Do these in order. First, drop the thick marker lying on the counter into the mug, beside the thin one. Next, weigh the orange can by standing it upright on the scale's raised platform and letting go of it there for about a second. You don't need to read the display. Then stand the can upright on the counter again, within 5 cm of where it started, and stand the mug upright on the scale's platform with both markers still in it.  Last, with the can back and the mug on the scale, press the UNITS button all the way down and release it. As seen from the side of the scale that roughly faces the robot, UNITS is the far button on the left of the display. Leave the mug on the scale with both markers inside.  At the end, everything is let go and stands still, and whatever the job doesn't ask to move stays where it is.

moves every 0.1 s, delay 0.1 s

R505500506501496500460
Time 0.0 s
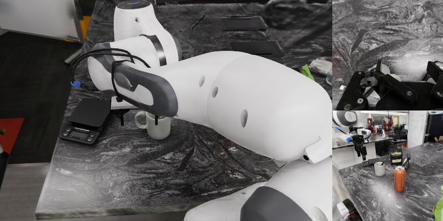C543 R480651393497600500400497494089e543570291

R511501511502493501460
R523502524504485502460
R534502534506480503468
R543503543507474503477
R548503548508471503486
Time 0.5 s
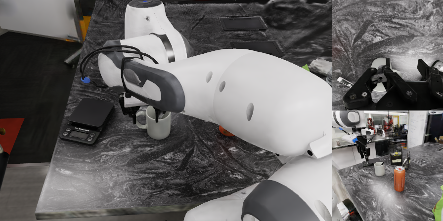C543 R487651401493600503403494477050e544570293

R549504550509468503495
R549505551509467503500
R548505551509467503500
R548505552509467503500
R547504552509467503500
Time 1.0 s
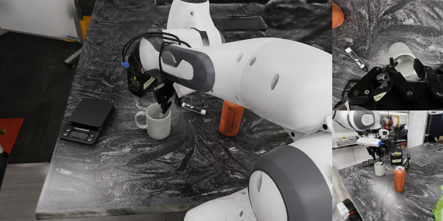C543 R505653418485598510419494442045e548568298

R546503553509466503500
R542501552508468502500
R539500550508471501500
R529499542506477501500
R521498535505482501500
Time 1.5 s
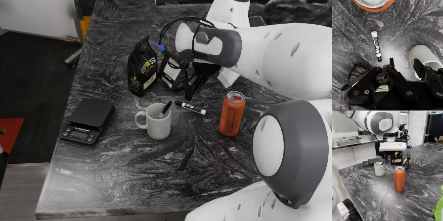C543 R522655433477597512446498416045e551566307

R510497524503488501500
R503496517502493501500
R499495512501496501500
R497495509
R498495508
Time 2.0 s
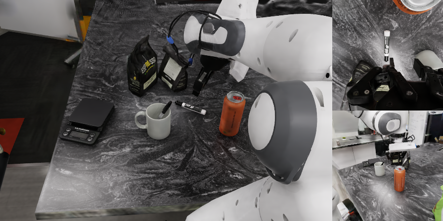C543 R525655438477596512453500412045e551566312

R499495507
R500496506
R500497504
hold
hold
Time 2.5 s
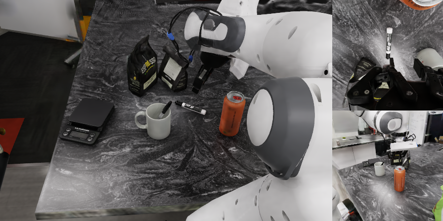C543 R525654440475596513454500411045e551565314

R499500498
R500500497
R500500497
R500500498
hold
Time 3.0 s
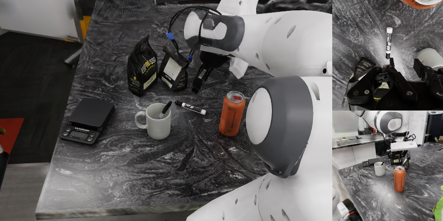C543 R525654440475596512455500411045e550565315

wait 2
R498503502499500496500
R496506506497501493500
R492514513493501486500
R490522520490502479500
R487530528487502472500
R486534534486503468500
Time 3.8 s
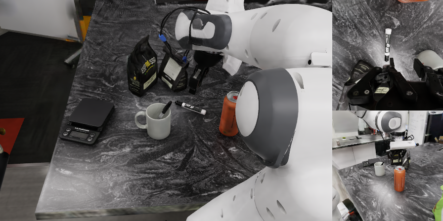C543 R521658441487599504455498411045e545565323

R487538536486503468500
R488540537487503470500
R494537531491503477500
R498532525494503483500
R503519517498502489500
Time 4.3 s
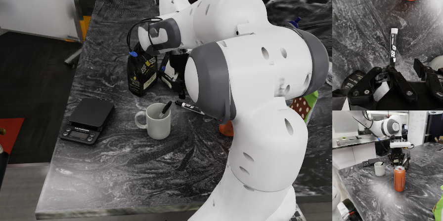C543 R515672450517598488454497411045e532567344

R505507511500502493500
R505499506501502495500
R505495504502502496500
R505496503502502496500
R505498502502501497500
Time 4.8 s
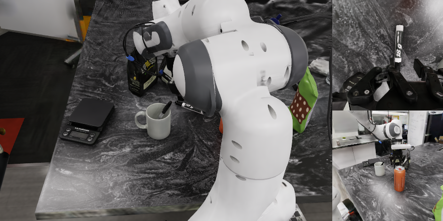C543 R516674452521597487453498412045e528569350

R503499501501501497500
hold
hold
hold
hold
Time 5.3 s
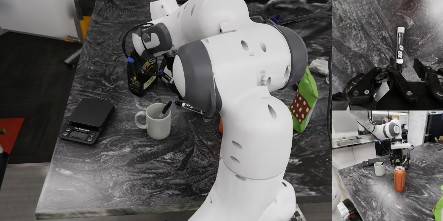C543 R516674452523596488452500412045e528569350

hold
hold
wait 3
R500511500
R500522500
R500532500
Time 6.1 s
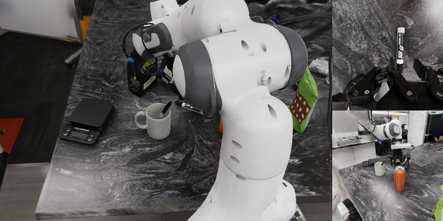C543 R517675452523596487452500412045e528570351

R499541501
R499538501
R499532501
R498521501502501502500
R498512501503501502500
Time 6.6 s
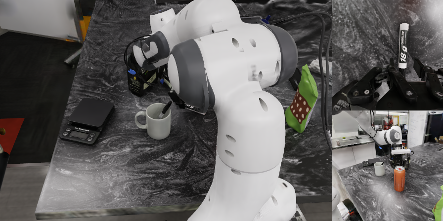C543 R517686452525596486453499412045e526571355

R498507501503501502500
R498505500503501502500
R498505499502501502460
R498505499502501502460
R498504498502501502460
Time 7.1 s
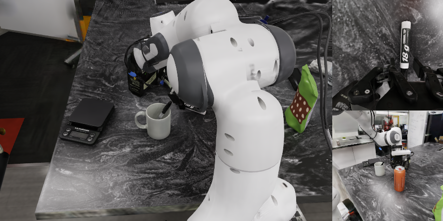C543 R517686453524596487452500412032e526572355

R498502498501501502468
R498500498501500501477
R499499498500500501483
R499499498500500501483
R499499498500500501483
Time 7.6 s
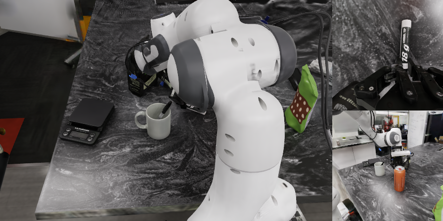C543 R517687453523596488452501412017e526571355

R499499499
hold
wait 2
R500490500
R500481500500499502490
R499461499502497508490
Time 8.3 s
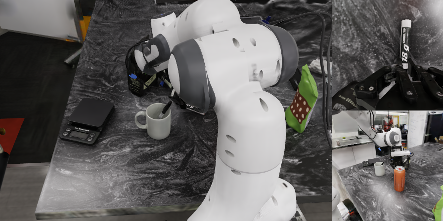C543 R516686453522597489452501413017e528570352

R499445498503494515490
R498434489504491522490
R497429479505489526490
R494434463506487529490
R490440451506486530490
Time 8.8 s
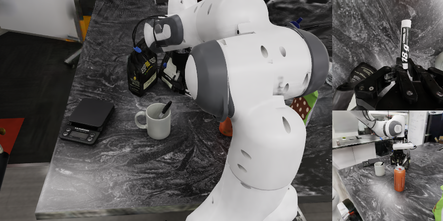C543 R513662451493600498460495408017e537566336

R484449440506486530490
R479455433507486530490
R470459435507486531490
R464460438508486531490
R454460446508486532490
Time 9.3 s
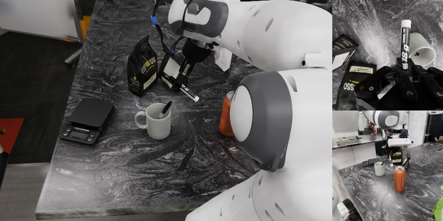C543 R505646433459591504474493404017e548565314

R447459454508485532490
R441461462508485532490
R440464469508486531490
R451482478508487528490
R463500486508489526490
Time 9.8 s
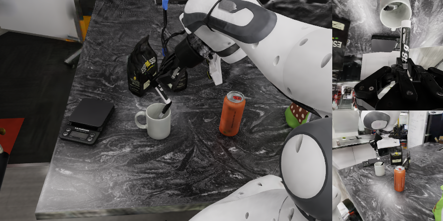C543 R483632419424565503493496400017e560570302

R481515493506492518490
R494522498504494512490
R499516500503496506490
R500507503502497503490
R498501504502498501490
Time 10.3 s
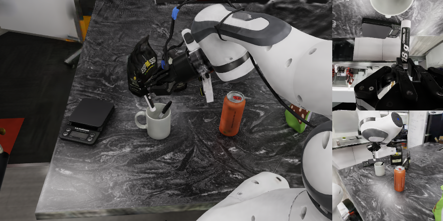C543 R481638416416555501498498400017e565571303

R497499505
R497499505
R497499505
R498499505
R499499505
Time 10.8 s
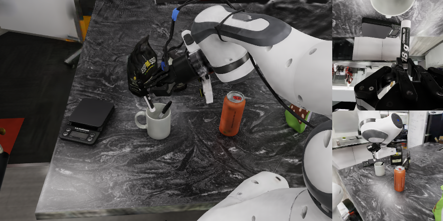C543 R480638416416555500499500400017e565571303

R500499505
R500499504
R500500503
R500500502
hold
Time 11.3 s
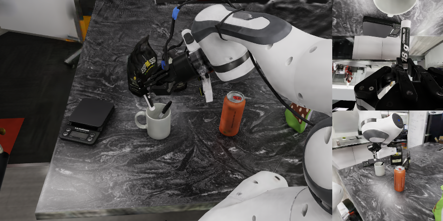C543 R480638418416555501499500400017e565571304

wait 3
R500499498
R500499498
R500499498
R500499498
hold
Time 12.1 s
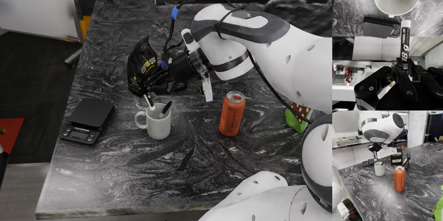C543 R480638418416555500500500400017e565571305

hold
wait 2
R504510500
R507519500
R512534500
R515546499
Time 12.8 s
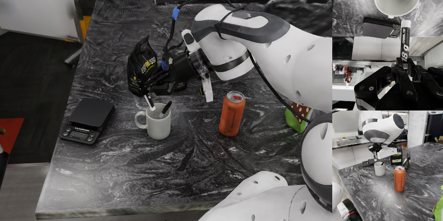C543 R481640418416555500500500400017e564570306

R515550499
R515550500
R512542501
R509536501
R505525501501502499521
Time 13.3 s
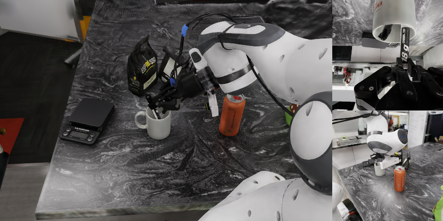C543 R487654417416554499501499400017e563569310

R502516501501501499521
R500510500501501499521
R499508500501501499512
R500507500
R500507501
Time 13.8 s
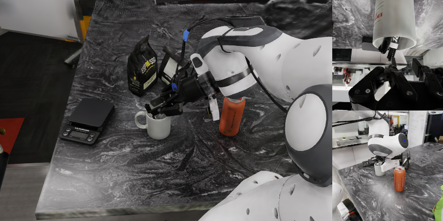C543 R487657418416554499501500400038e562568312

R500507500
R500505499
R500503499
hold
hold
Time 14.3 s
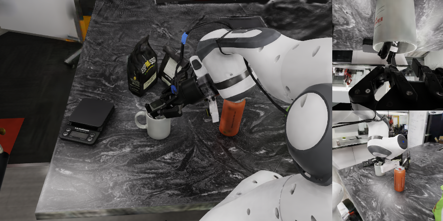C543 R487659418416555500500500400038e563569312

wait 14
R501490500
R502479500500501500500
R506465500497506495540
R512454500493511489540
R528459501490517483540
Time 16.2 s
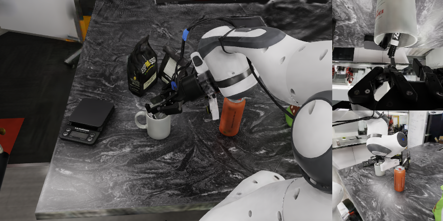C543 R488652418417556502496498400049e563570307

R542469503488522479540
R554481503486525477531
R560490503485526475523
R563495503484526475514
R564497503483526475506
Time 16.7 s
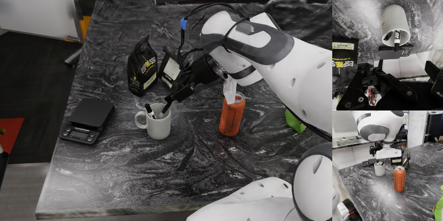C543 R504643420436575515467490406089e559573293

R565497504482526475500
R566497504482526475500
R566497505482526474500
R567498507482526474500
R567498508481527474500
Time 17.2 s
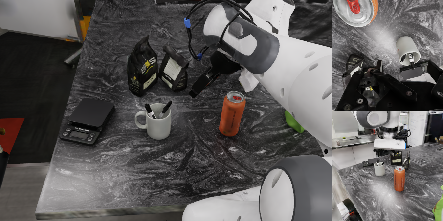C543 R527641420463592517437489423089e549572290

R567498509481527474500
R564500509481526475500
R561502509482525476500
R546510508485519482500
R533517507488514486500
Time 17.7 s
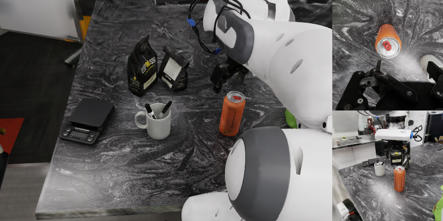C543 R547641422492599508416497446089e542568296

R521515505491509491500
R514510503493506493500
R511503503496504495500
R510499502497504495500
R510498502497503495500
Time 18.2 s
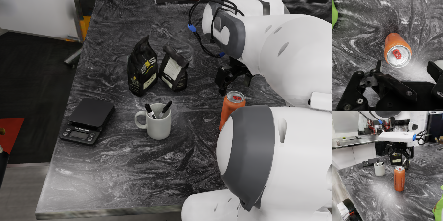C543 R551645423496600503413498451089e540567302

R509499502497503495500
R507500502497502496500
R504501501497502498500
R502501500
hold
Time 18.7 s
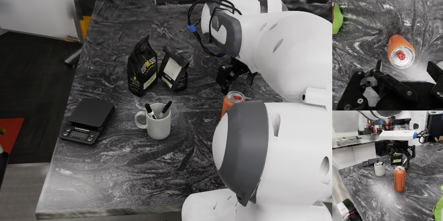C543 R552645423500600501412500453089e539566303

hold
hold
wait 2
R500508498
R500517497
R500530496
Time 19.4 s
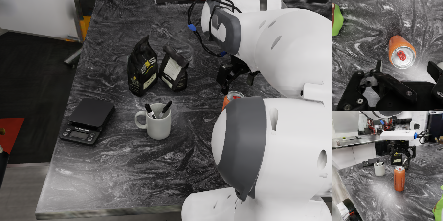C543 R553645423500600499411499454089e539566305

R500541497
R500541499
R500536500
R501524501
R501514502503500500500
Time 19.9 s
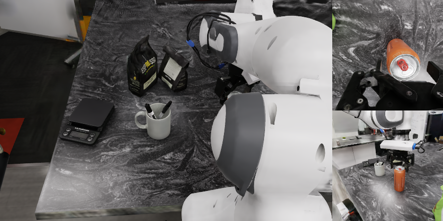C543 R552657422500600498412498453089e539566306

R501508502503500500460
R501506502503500500460
R501506501503500500460
R501506501503500500460
R501505500502500500460
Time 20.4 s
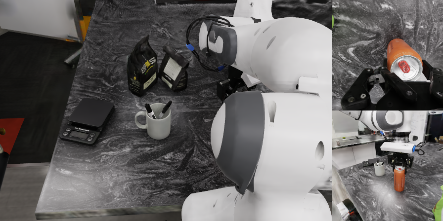C543 R552657423500600498412499453067e539566306

R500505500502500500460
R500505499502500500460
R500505499501500500460
R500505498
R500505498
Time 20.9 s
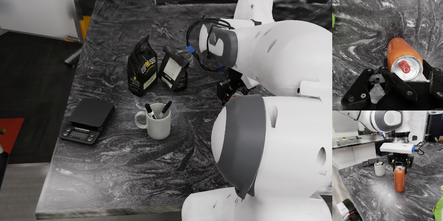C543 R552657423500600501412500453067e539566305

R500505498
R501505498
R501495498
R501486498
R489474505
R477461512
R456459524
R438459536
R425466544
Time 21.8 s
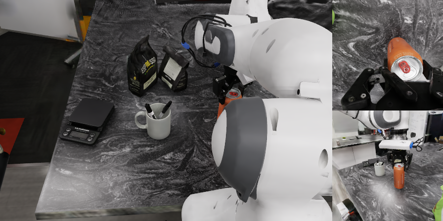C543 R546652426502600503411503454067e539565307

R418473548497499502490
R417478550496500503490
R418479550496500503490
R417479548496500503490
R416478545496500503490
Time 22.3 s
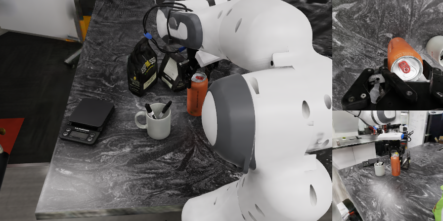C543 R516649443502600504412504453067e535564323

R412477536496500503490
R409476529496500503490
R407476517496500503490
R406476508496500503490
R407476497496500502490
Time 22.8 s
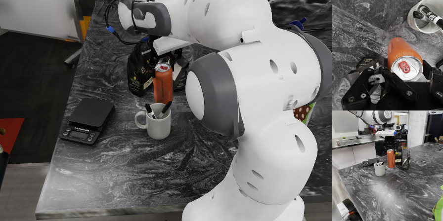C543 R489648451501600504412503453067e531565336

R409476490496500502490
R411476485496500501490
R413476483496500500490
R414476483497500500490
R414477483
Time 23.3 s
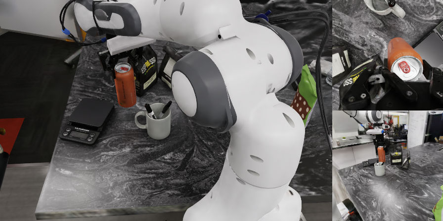C543 R458646445500600503412501453067e524568344

R420480485
R425484486497500500490
R446492491497500499490
R465499496497500499490
R482497500497500499490
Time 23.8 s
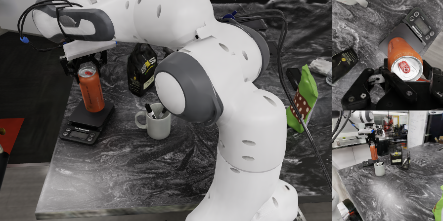C543 R434647440500600503412501453067e517572351

R491491501
R493484501
R493481500
R494480500
R494481499
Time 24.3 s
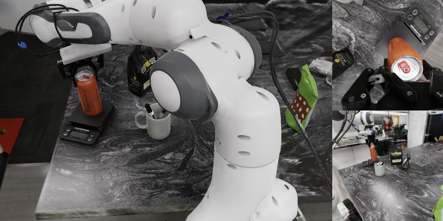C543 R433649441500600502412501453067e516573353

R494483498
R495486498
R495490499
R497495500
R498499501
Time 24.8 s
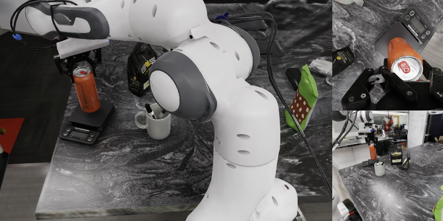C543 R432645440500600501412501453067e515573354

hold
hold
hold
hold
R501499499
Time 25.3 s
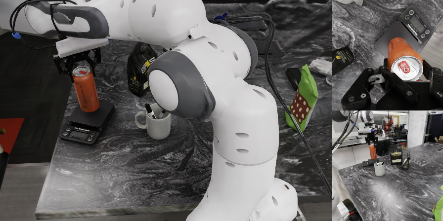C543 R432646440500600500412500453067e515574354

R501499499
hold
R501499499
hold
R501505499
R502511499
R502514499
R502517500
R501518501
R501517502
R501514502
R501510502
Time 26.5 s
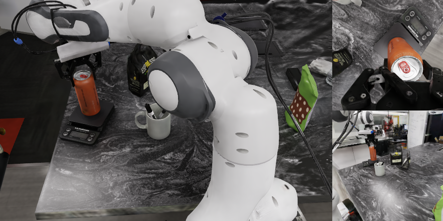C543 R432649440501600499412501453067e515574354

R501508503
R501506503
R501506503501500501523
R501506503501500501523
R501505502501500501523
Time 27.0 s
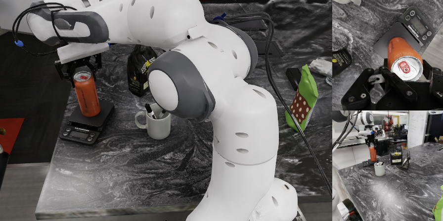C543 R431650440500600500412500453073e515574355

R502505500500500500516
R503506498500500500507
R503505498
R503504498
R503501498
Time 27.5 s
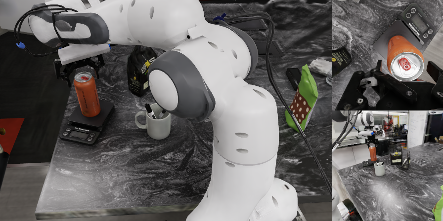C543 R432651441500600501412500453089e515574354

R502499498
R501499499
hold
hold
hold
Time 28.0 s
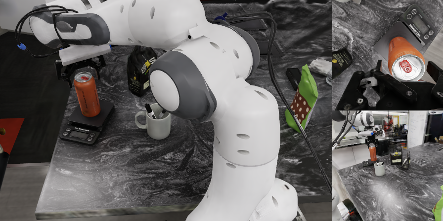C543 R432651440500600501412501453089e515573354

hold
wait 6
R499500500499499500460
R499500500499499500460
R499500501499499500460
R499500501500500500460
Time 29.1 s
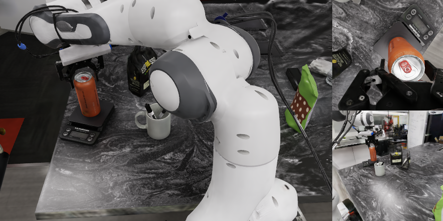C543 R432651440500600501412500453068e515573354

R499500501500500500460
R499500501500500500460
R499500501500500500460
R499500501500500500460
hold
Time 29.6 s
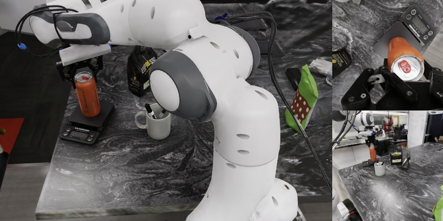C543 R432651440500600500412500453067e516573354

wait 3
R503491502
R506483502
R527481508
R546478512
R566479514
R580480514
R587482510
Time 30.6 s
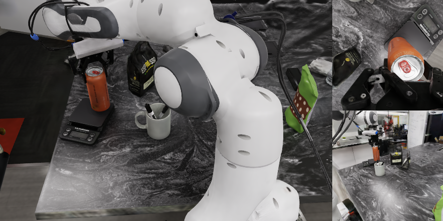C543 R446649448499600500412499453067e520572353

R589484506
R588485504
R586486503
R585486499
R584486495
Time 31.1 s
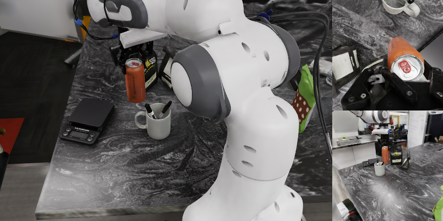C543 R478647455500600499412500453067e527568346

R583486485
R582487478
R579487467
R577487459
R574487452503500501490
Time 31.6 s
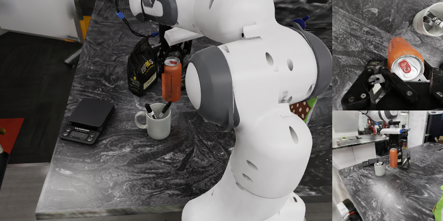C543 R509645451501600497412499453067e533565335

R572488447503500501490
R570489445504500501490
R570489444504500501490
R571492444504500501490
R572494445503500500490
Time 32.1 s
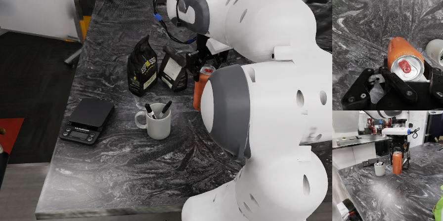C543 R535644436499600498411498454067e537564319

R561507453503499499490
R548520460503499499490
R527526473503499498490
R513527485503499498490
R505517492503499498490
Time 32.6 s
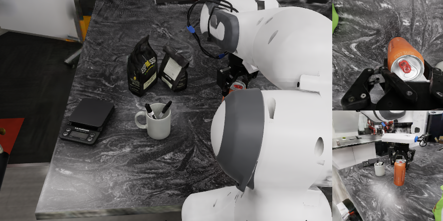C543 R552651424498600497411497454067e539565307

R504506496503499498490
R504498497503499498490
R505494498504499498490
R505493499504499498490
R505493498504499498490
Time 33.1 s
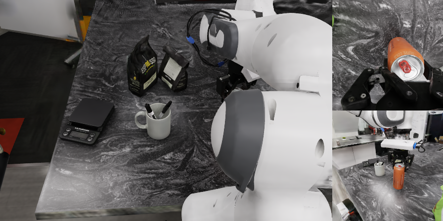C543 R552654423498600498411497454067e539565306

R504494497503499498490
R502496496
R500498497
hold
hold
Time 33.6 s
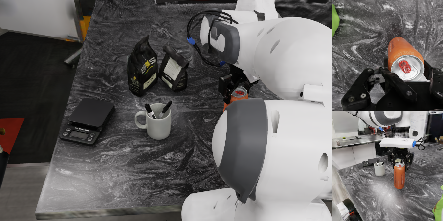C543 R553652422500600501412500453067e539566304

R499501502
R500501502
R500501502
R500501502
R500501502
R500501502
R500501502
R500501502
R500500502
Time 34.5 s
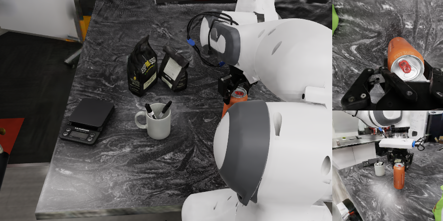C543 R552652422500600501412500452067e539566303

hold
R500499501
R500498501
R500498501
R500504502
R500511502
R500514502
R500516500
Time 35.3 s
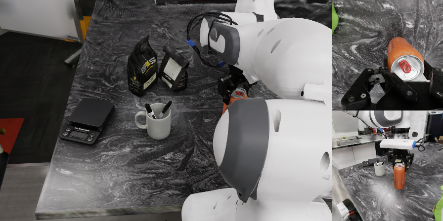C543 R553654423500600501412500452067e539566305

R500516498
R500516497
R500512496
R500508495
R500505495
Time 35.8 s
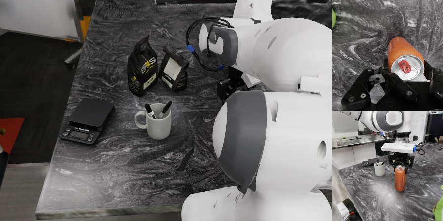C543 R553658424500600500412500452067e540565307

R500504495
R500504496500501501523
R500504496500501501523
R499503496500501501523
R499503495500501500516
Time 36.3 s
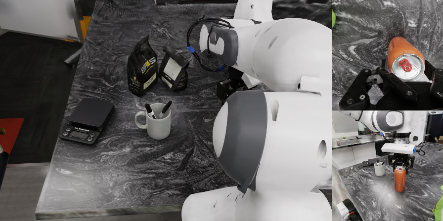C543 R553658424500600500412500453082e540565307

R498504495500500500507
R498504495
R498504496
R499502498
hold
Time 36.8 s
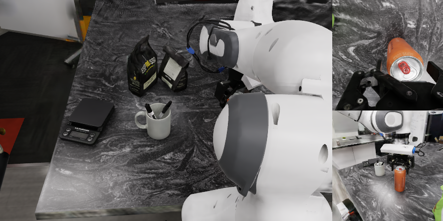C543 R553659423500600500412500453089e540566305

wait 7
R500490500
R500479500500501500500
R500457500500507500500
R500438499499512500500
R497432498498521500460
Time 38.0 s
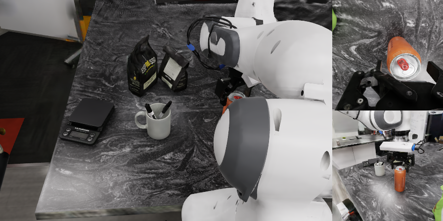C543 R553651423500600502410501457089e539566303

R494434497498528501460
R485451496497533501460
R476466495497535502460
R465483494497536503463
R458494493497536503472
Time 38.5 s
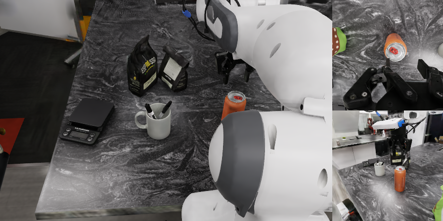C543 R547633422502600503400502495050e537567300

R452503491497537503481
R448509489497537503490
R445516487497537503500
R444521485497537503500
R444523486498537503500
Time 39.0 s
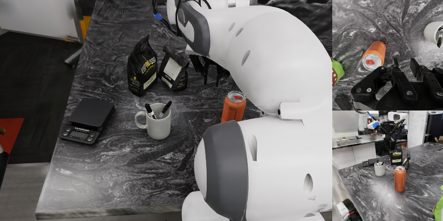C543 R528636420502600501408501539030e533567300

R444524488499537502500
R444524489500537502500
R444524489500537502500
R447525490500535502500
R451526491499534503500
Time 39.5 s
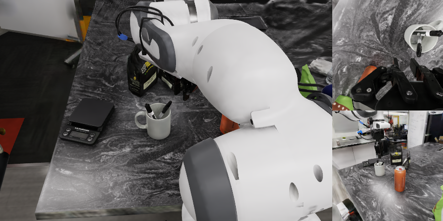C543 R506645416502600501435501576030e528568298

R466528494499525503500
R479528497499517503500
R490521499499509503500
R495513500498505503500
R497507501498503503500
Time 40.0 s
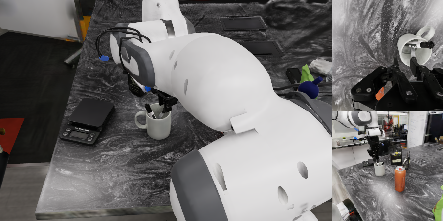C543 R498653414503600502452500587030e525569298

R496503502498502503500
R496503502498502503500
R495503502498501503500
R496503502498501503500
R497502501
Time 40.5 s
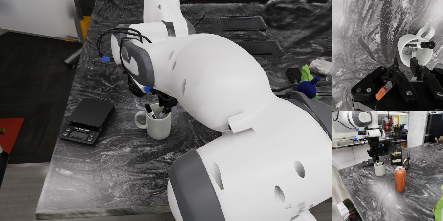C543 R497654414501600501454500589030e525569298

R498501502
R499499502
R499498501
R499497501
R499497501
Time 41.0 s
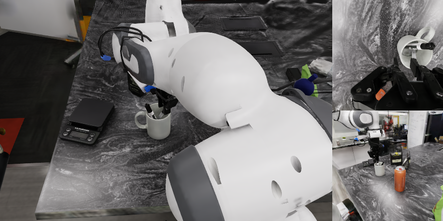C543 R497654414500600500454500589030e524568299

R499498500
hold
hold
hold
R501507499500497500500
R502513500500494500500
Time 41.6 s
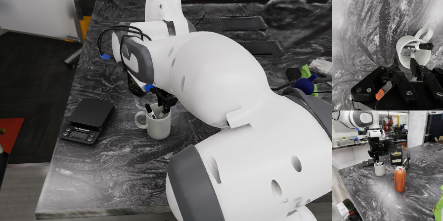C543 R497654415500600500453500588030e524568300

R503524500500493500500
R503534501500493499500
R503540500501495499500
R502542499501497499500
R502535498
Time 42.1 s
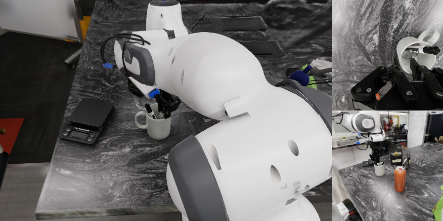C543 R497663416499600499447501584030e525567303

R502528497
R502518497
R502511497
R501506497
R501505498
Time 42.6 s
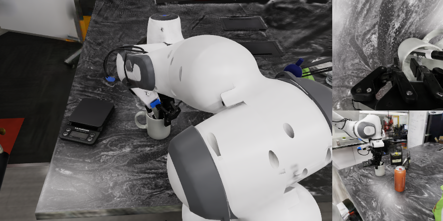C543 R497669415500600498446501584030e525567305

R501504498502499500470
R501504497501499500470
R501502497501500500472
R501500497501500500482
R501498499501500500491
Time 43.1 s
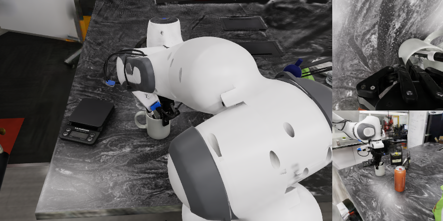C543 R497671415500600499445500584007e525567305

R502498499501500500493
R502498499500500500493
R501498499500501500494
R501498500
hold
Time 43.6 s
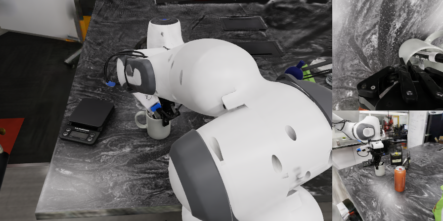C543 R498670415500600500446500584007e525567304

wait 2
R500487500
R500476500500499500494
R483464506500495500494
R466455512500491500494
R442459520500488500494
R427467527499486499494
R417479532497485498494
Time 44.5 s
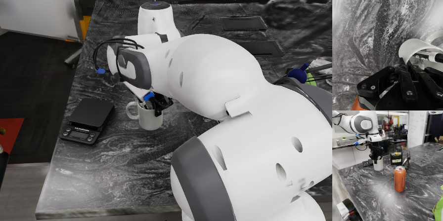C543 R486658417499600504438496578007e525567306

R413487536496486498494
R410490540495487499494
R409491542495488500494
R413492541495489500494
R416493540495490501494
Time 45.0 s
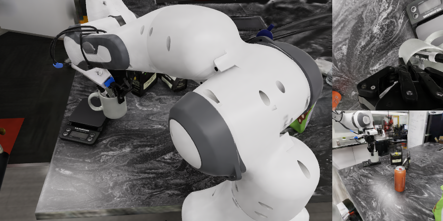C543 R456654426501600504424498565007e524566326

R437504533495493501494
R456513526496496501494
R475513519496499500494
R486507513
R490500510
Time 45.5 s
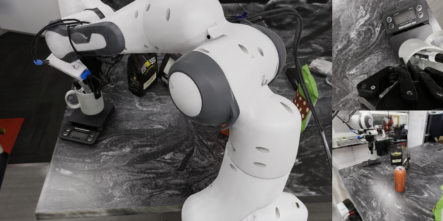C543 R442658433500600500420500560007e523569347

R493495508
R494494506
R495495505
R496498504
R497501503
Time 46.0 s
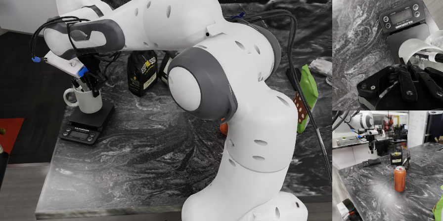C543 R440656435500600500420500560007e523570350

R499502501
hold
hold
hold
R501499499
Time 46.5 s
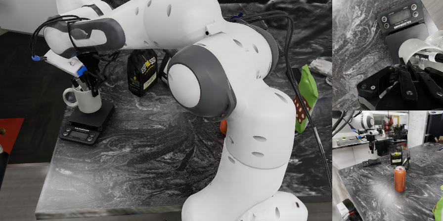C543 R439657435500600499420501560007e523571352

R501499499
R502499499
R502499500
R502499500
R502499499
R502505499
R502511499
R502515499
R502517499
R501518500
R499518502
R499514503
R498512503
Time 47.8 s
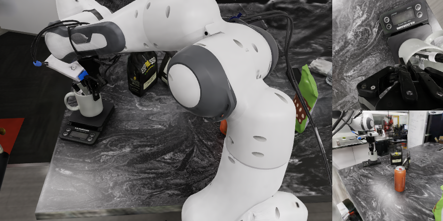C543 R440661434502600498420502560007e523571352

R498509504502500502524
R498508504502500502524
R498508503501500502522
R500508502501500501513
R501509501500500501505
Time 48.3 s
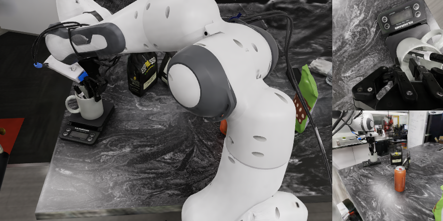C543 R439661435500600500420500560030e523571352

R502508500
R501506499
R500503498
R499501498
hold
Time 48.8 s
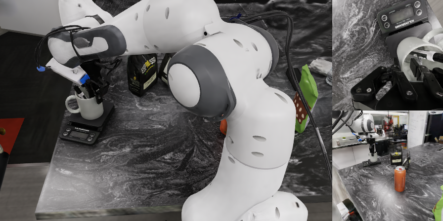C543 R440663435500600500420500561030e523571352

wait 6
R500488500
R500477500
R499454499503497498500
R499435498505495496500
R478438485509490494469
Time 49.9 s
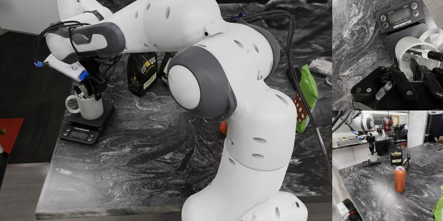C543 R438652435499600503418498558029e522570349

R458449475513486492469
R444483468515484490472
R439512467516484489482
R453546477516485489491
R465570490516486491500
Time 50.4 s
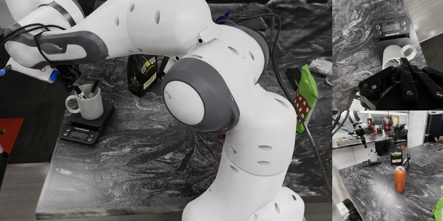C543 R421646423507597522408498539000e518570346

R480583501513488493500
R490585506511490495500
R496568507507494497500
R498550507505497499500
R497527506504499500500
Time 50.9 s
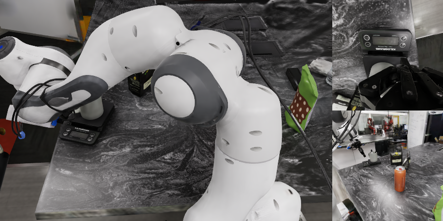C543 R417674422510594533404501526000e513573352

R496511505503500500500
R496503504503501501500
R496500504503501501500
R496500504503501501500
R497500504503501500500
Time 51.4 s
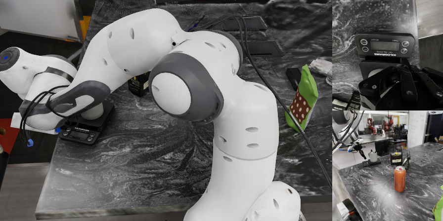C543 R416676423510593534403501526000e512574353

R497501503
R497502501
R498502501
R499502501
hold
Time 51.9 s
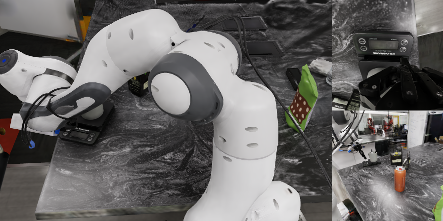C543 R416677423510593537404500526000e512574354

hold
R499499501
R499498501
R499498501
hold
hold
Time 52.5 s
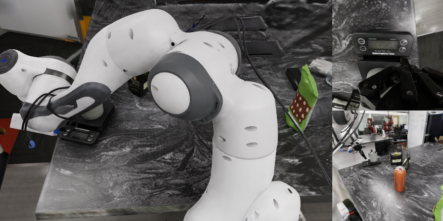C543 R416677424510593537404500526000e512575354

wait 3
R501507499
R501514499
R501518499
R500518499
R500516498
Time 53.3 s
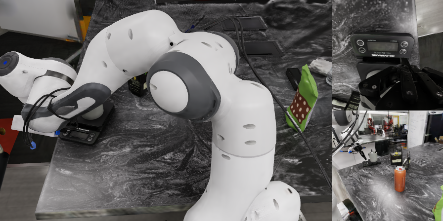C543 R416680424511593536403501526000e511576356

R499513498
R499511499
R499511499
R499508499
R499506499
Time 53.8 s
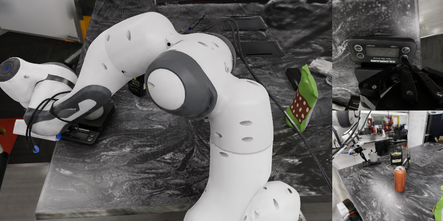C543 R416684424512593535404502526000e511577358

R500504499
R500505499
R500505499
R500505499
R500504499
R500505499
R500505499
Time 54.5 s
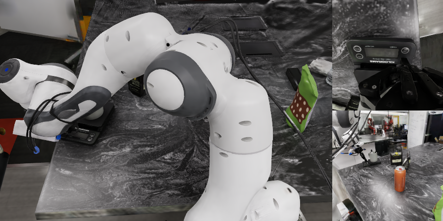C543 R416684424511593536404502527001e510577358

R500505499
R501505499
R501505499
R501505499
R501497499
R501489499
R502475498500500501540
R503461498500500501540
R503442497500500501540
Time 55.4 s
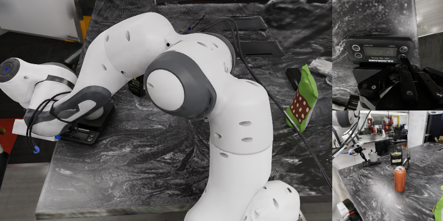C543 R414681424510593537404500527012e511576356

R505428497499500500540
R508426496499500498540
R508430494499499498540
R508446493498499498540
R508461493497499498540
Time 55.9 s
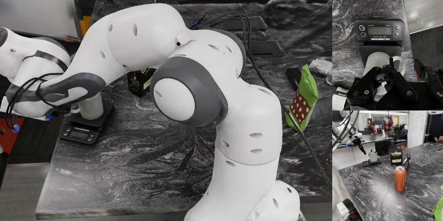C543 R414658425509592539404497528055e513572349

R508477493497499498535
R507487494496499498526
R506493494496499498517
R506494494496499498509
R506494494496499498500
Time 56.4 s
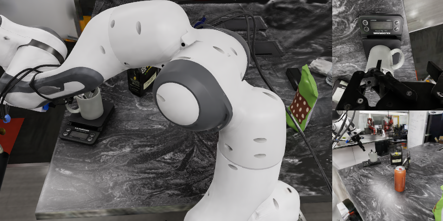C543 R414654425509592539404498528089e514571347

R505494494496499498500
R504494495497499499500
R503495496
R502497498
R502499499
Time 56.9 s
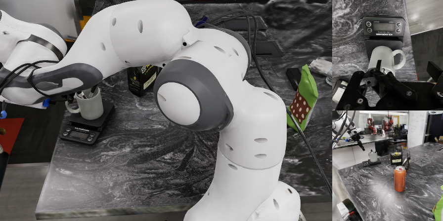C543 R415652423510593536404500527089e514571346

hold
hold
hold
hold
hold
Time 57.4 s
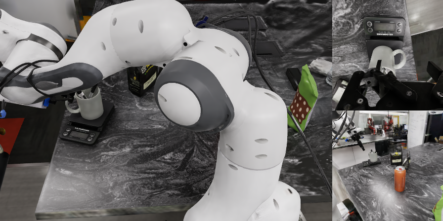C543 R415652423510593536404500527089e515571346

hold
hold
hold
hold
hold
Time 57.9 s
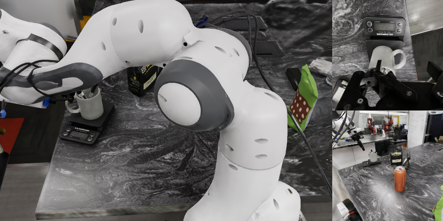C543 R415652423510593536404500527089e515571346

hold
hold
hold
hold
hold
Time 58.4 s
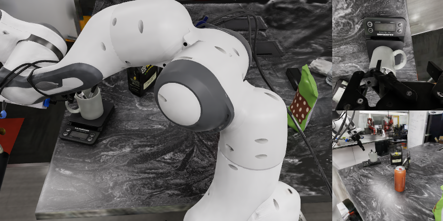C543 R416652423510593536404500527089e515571346

done
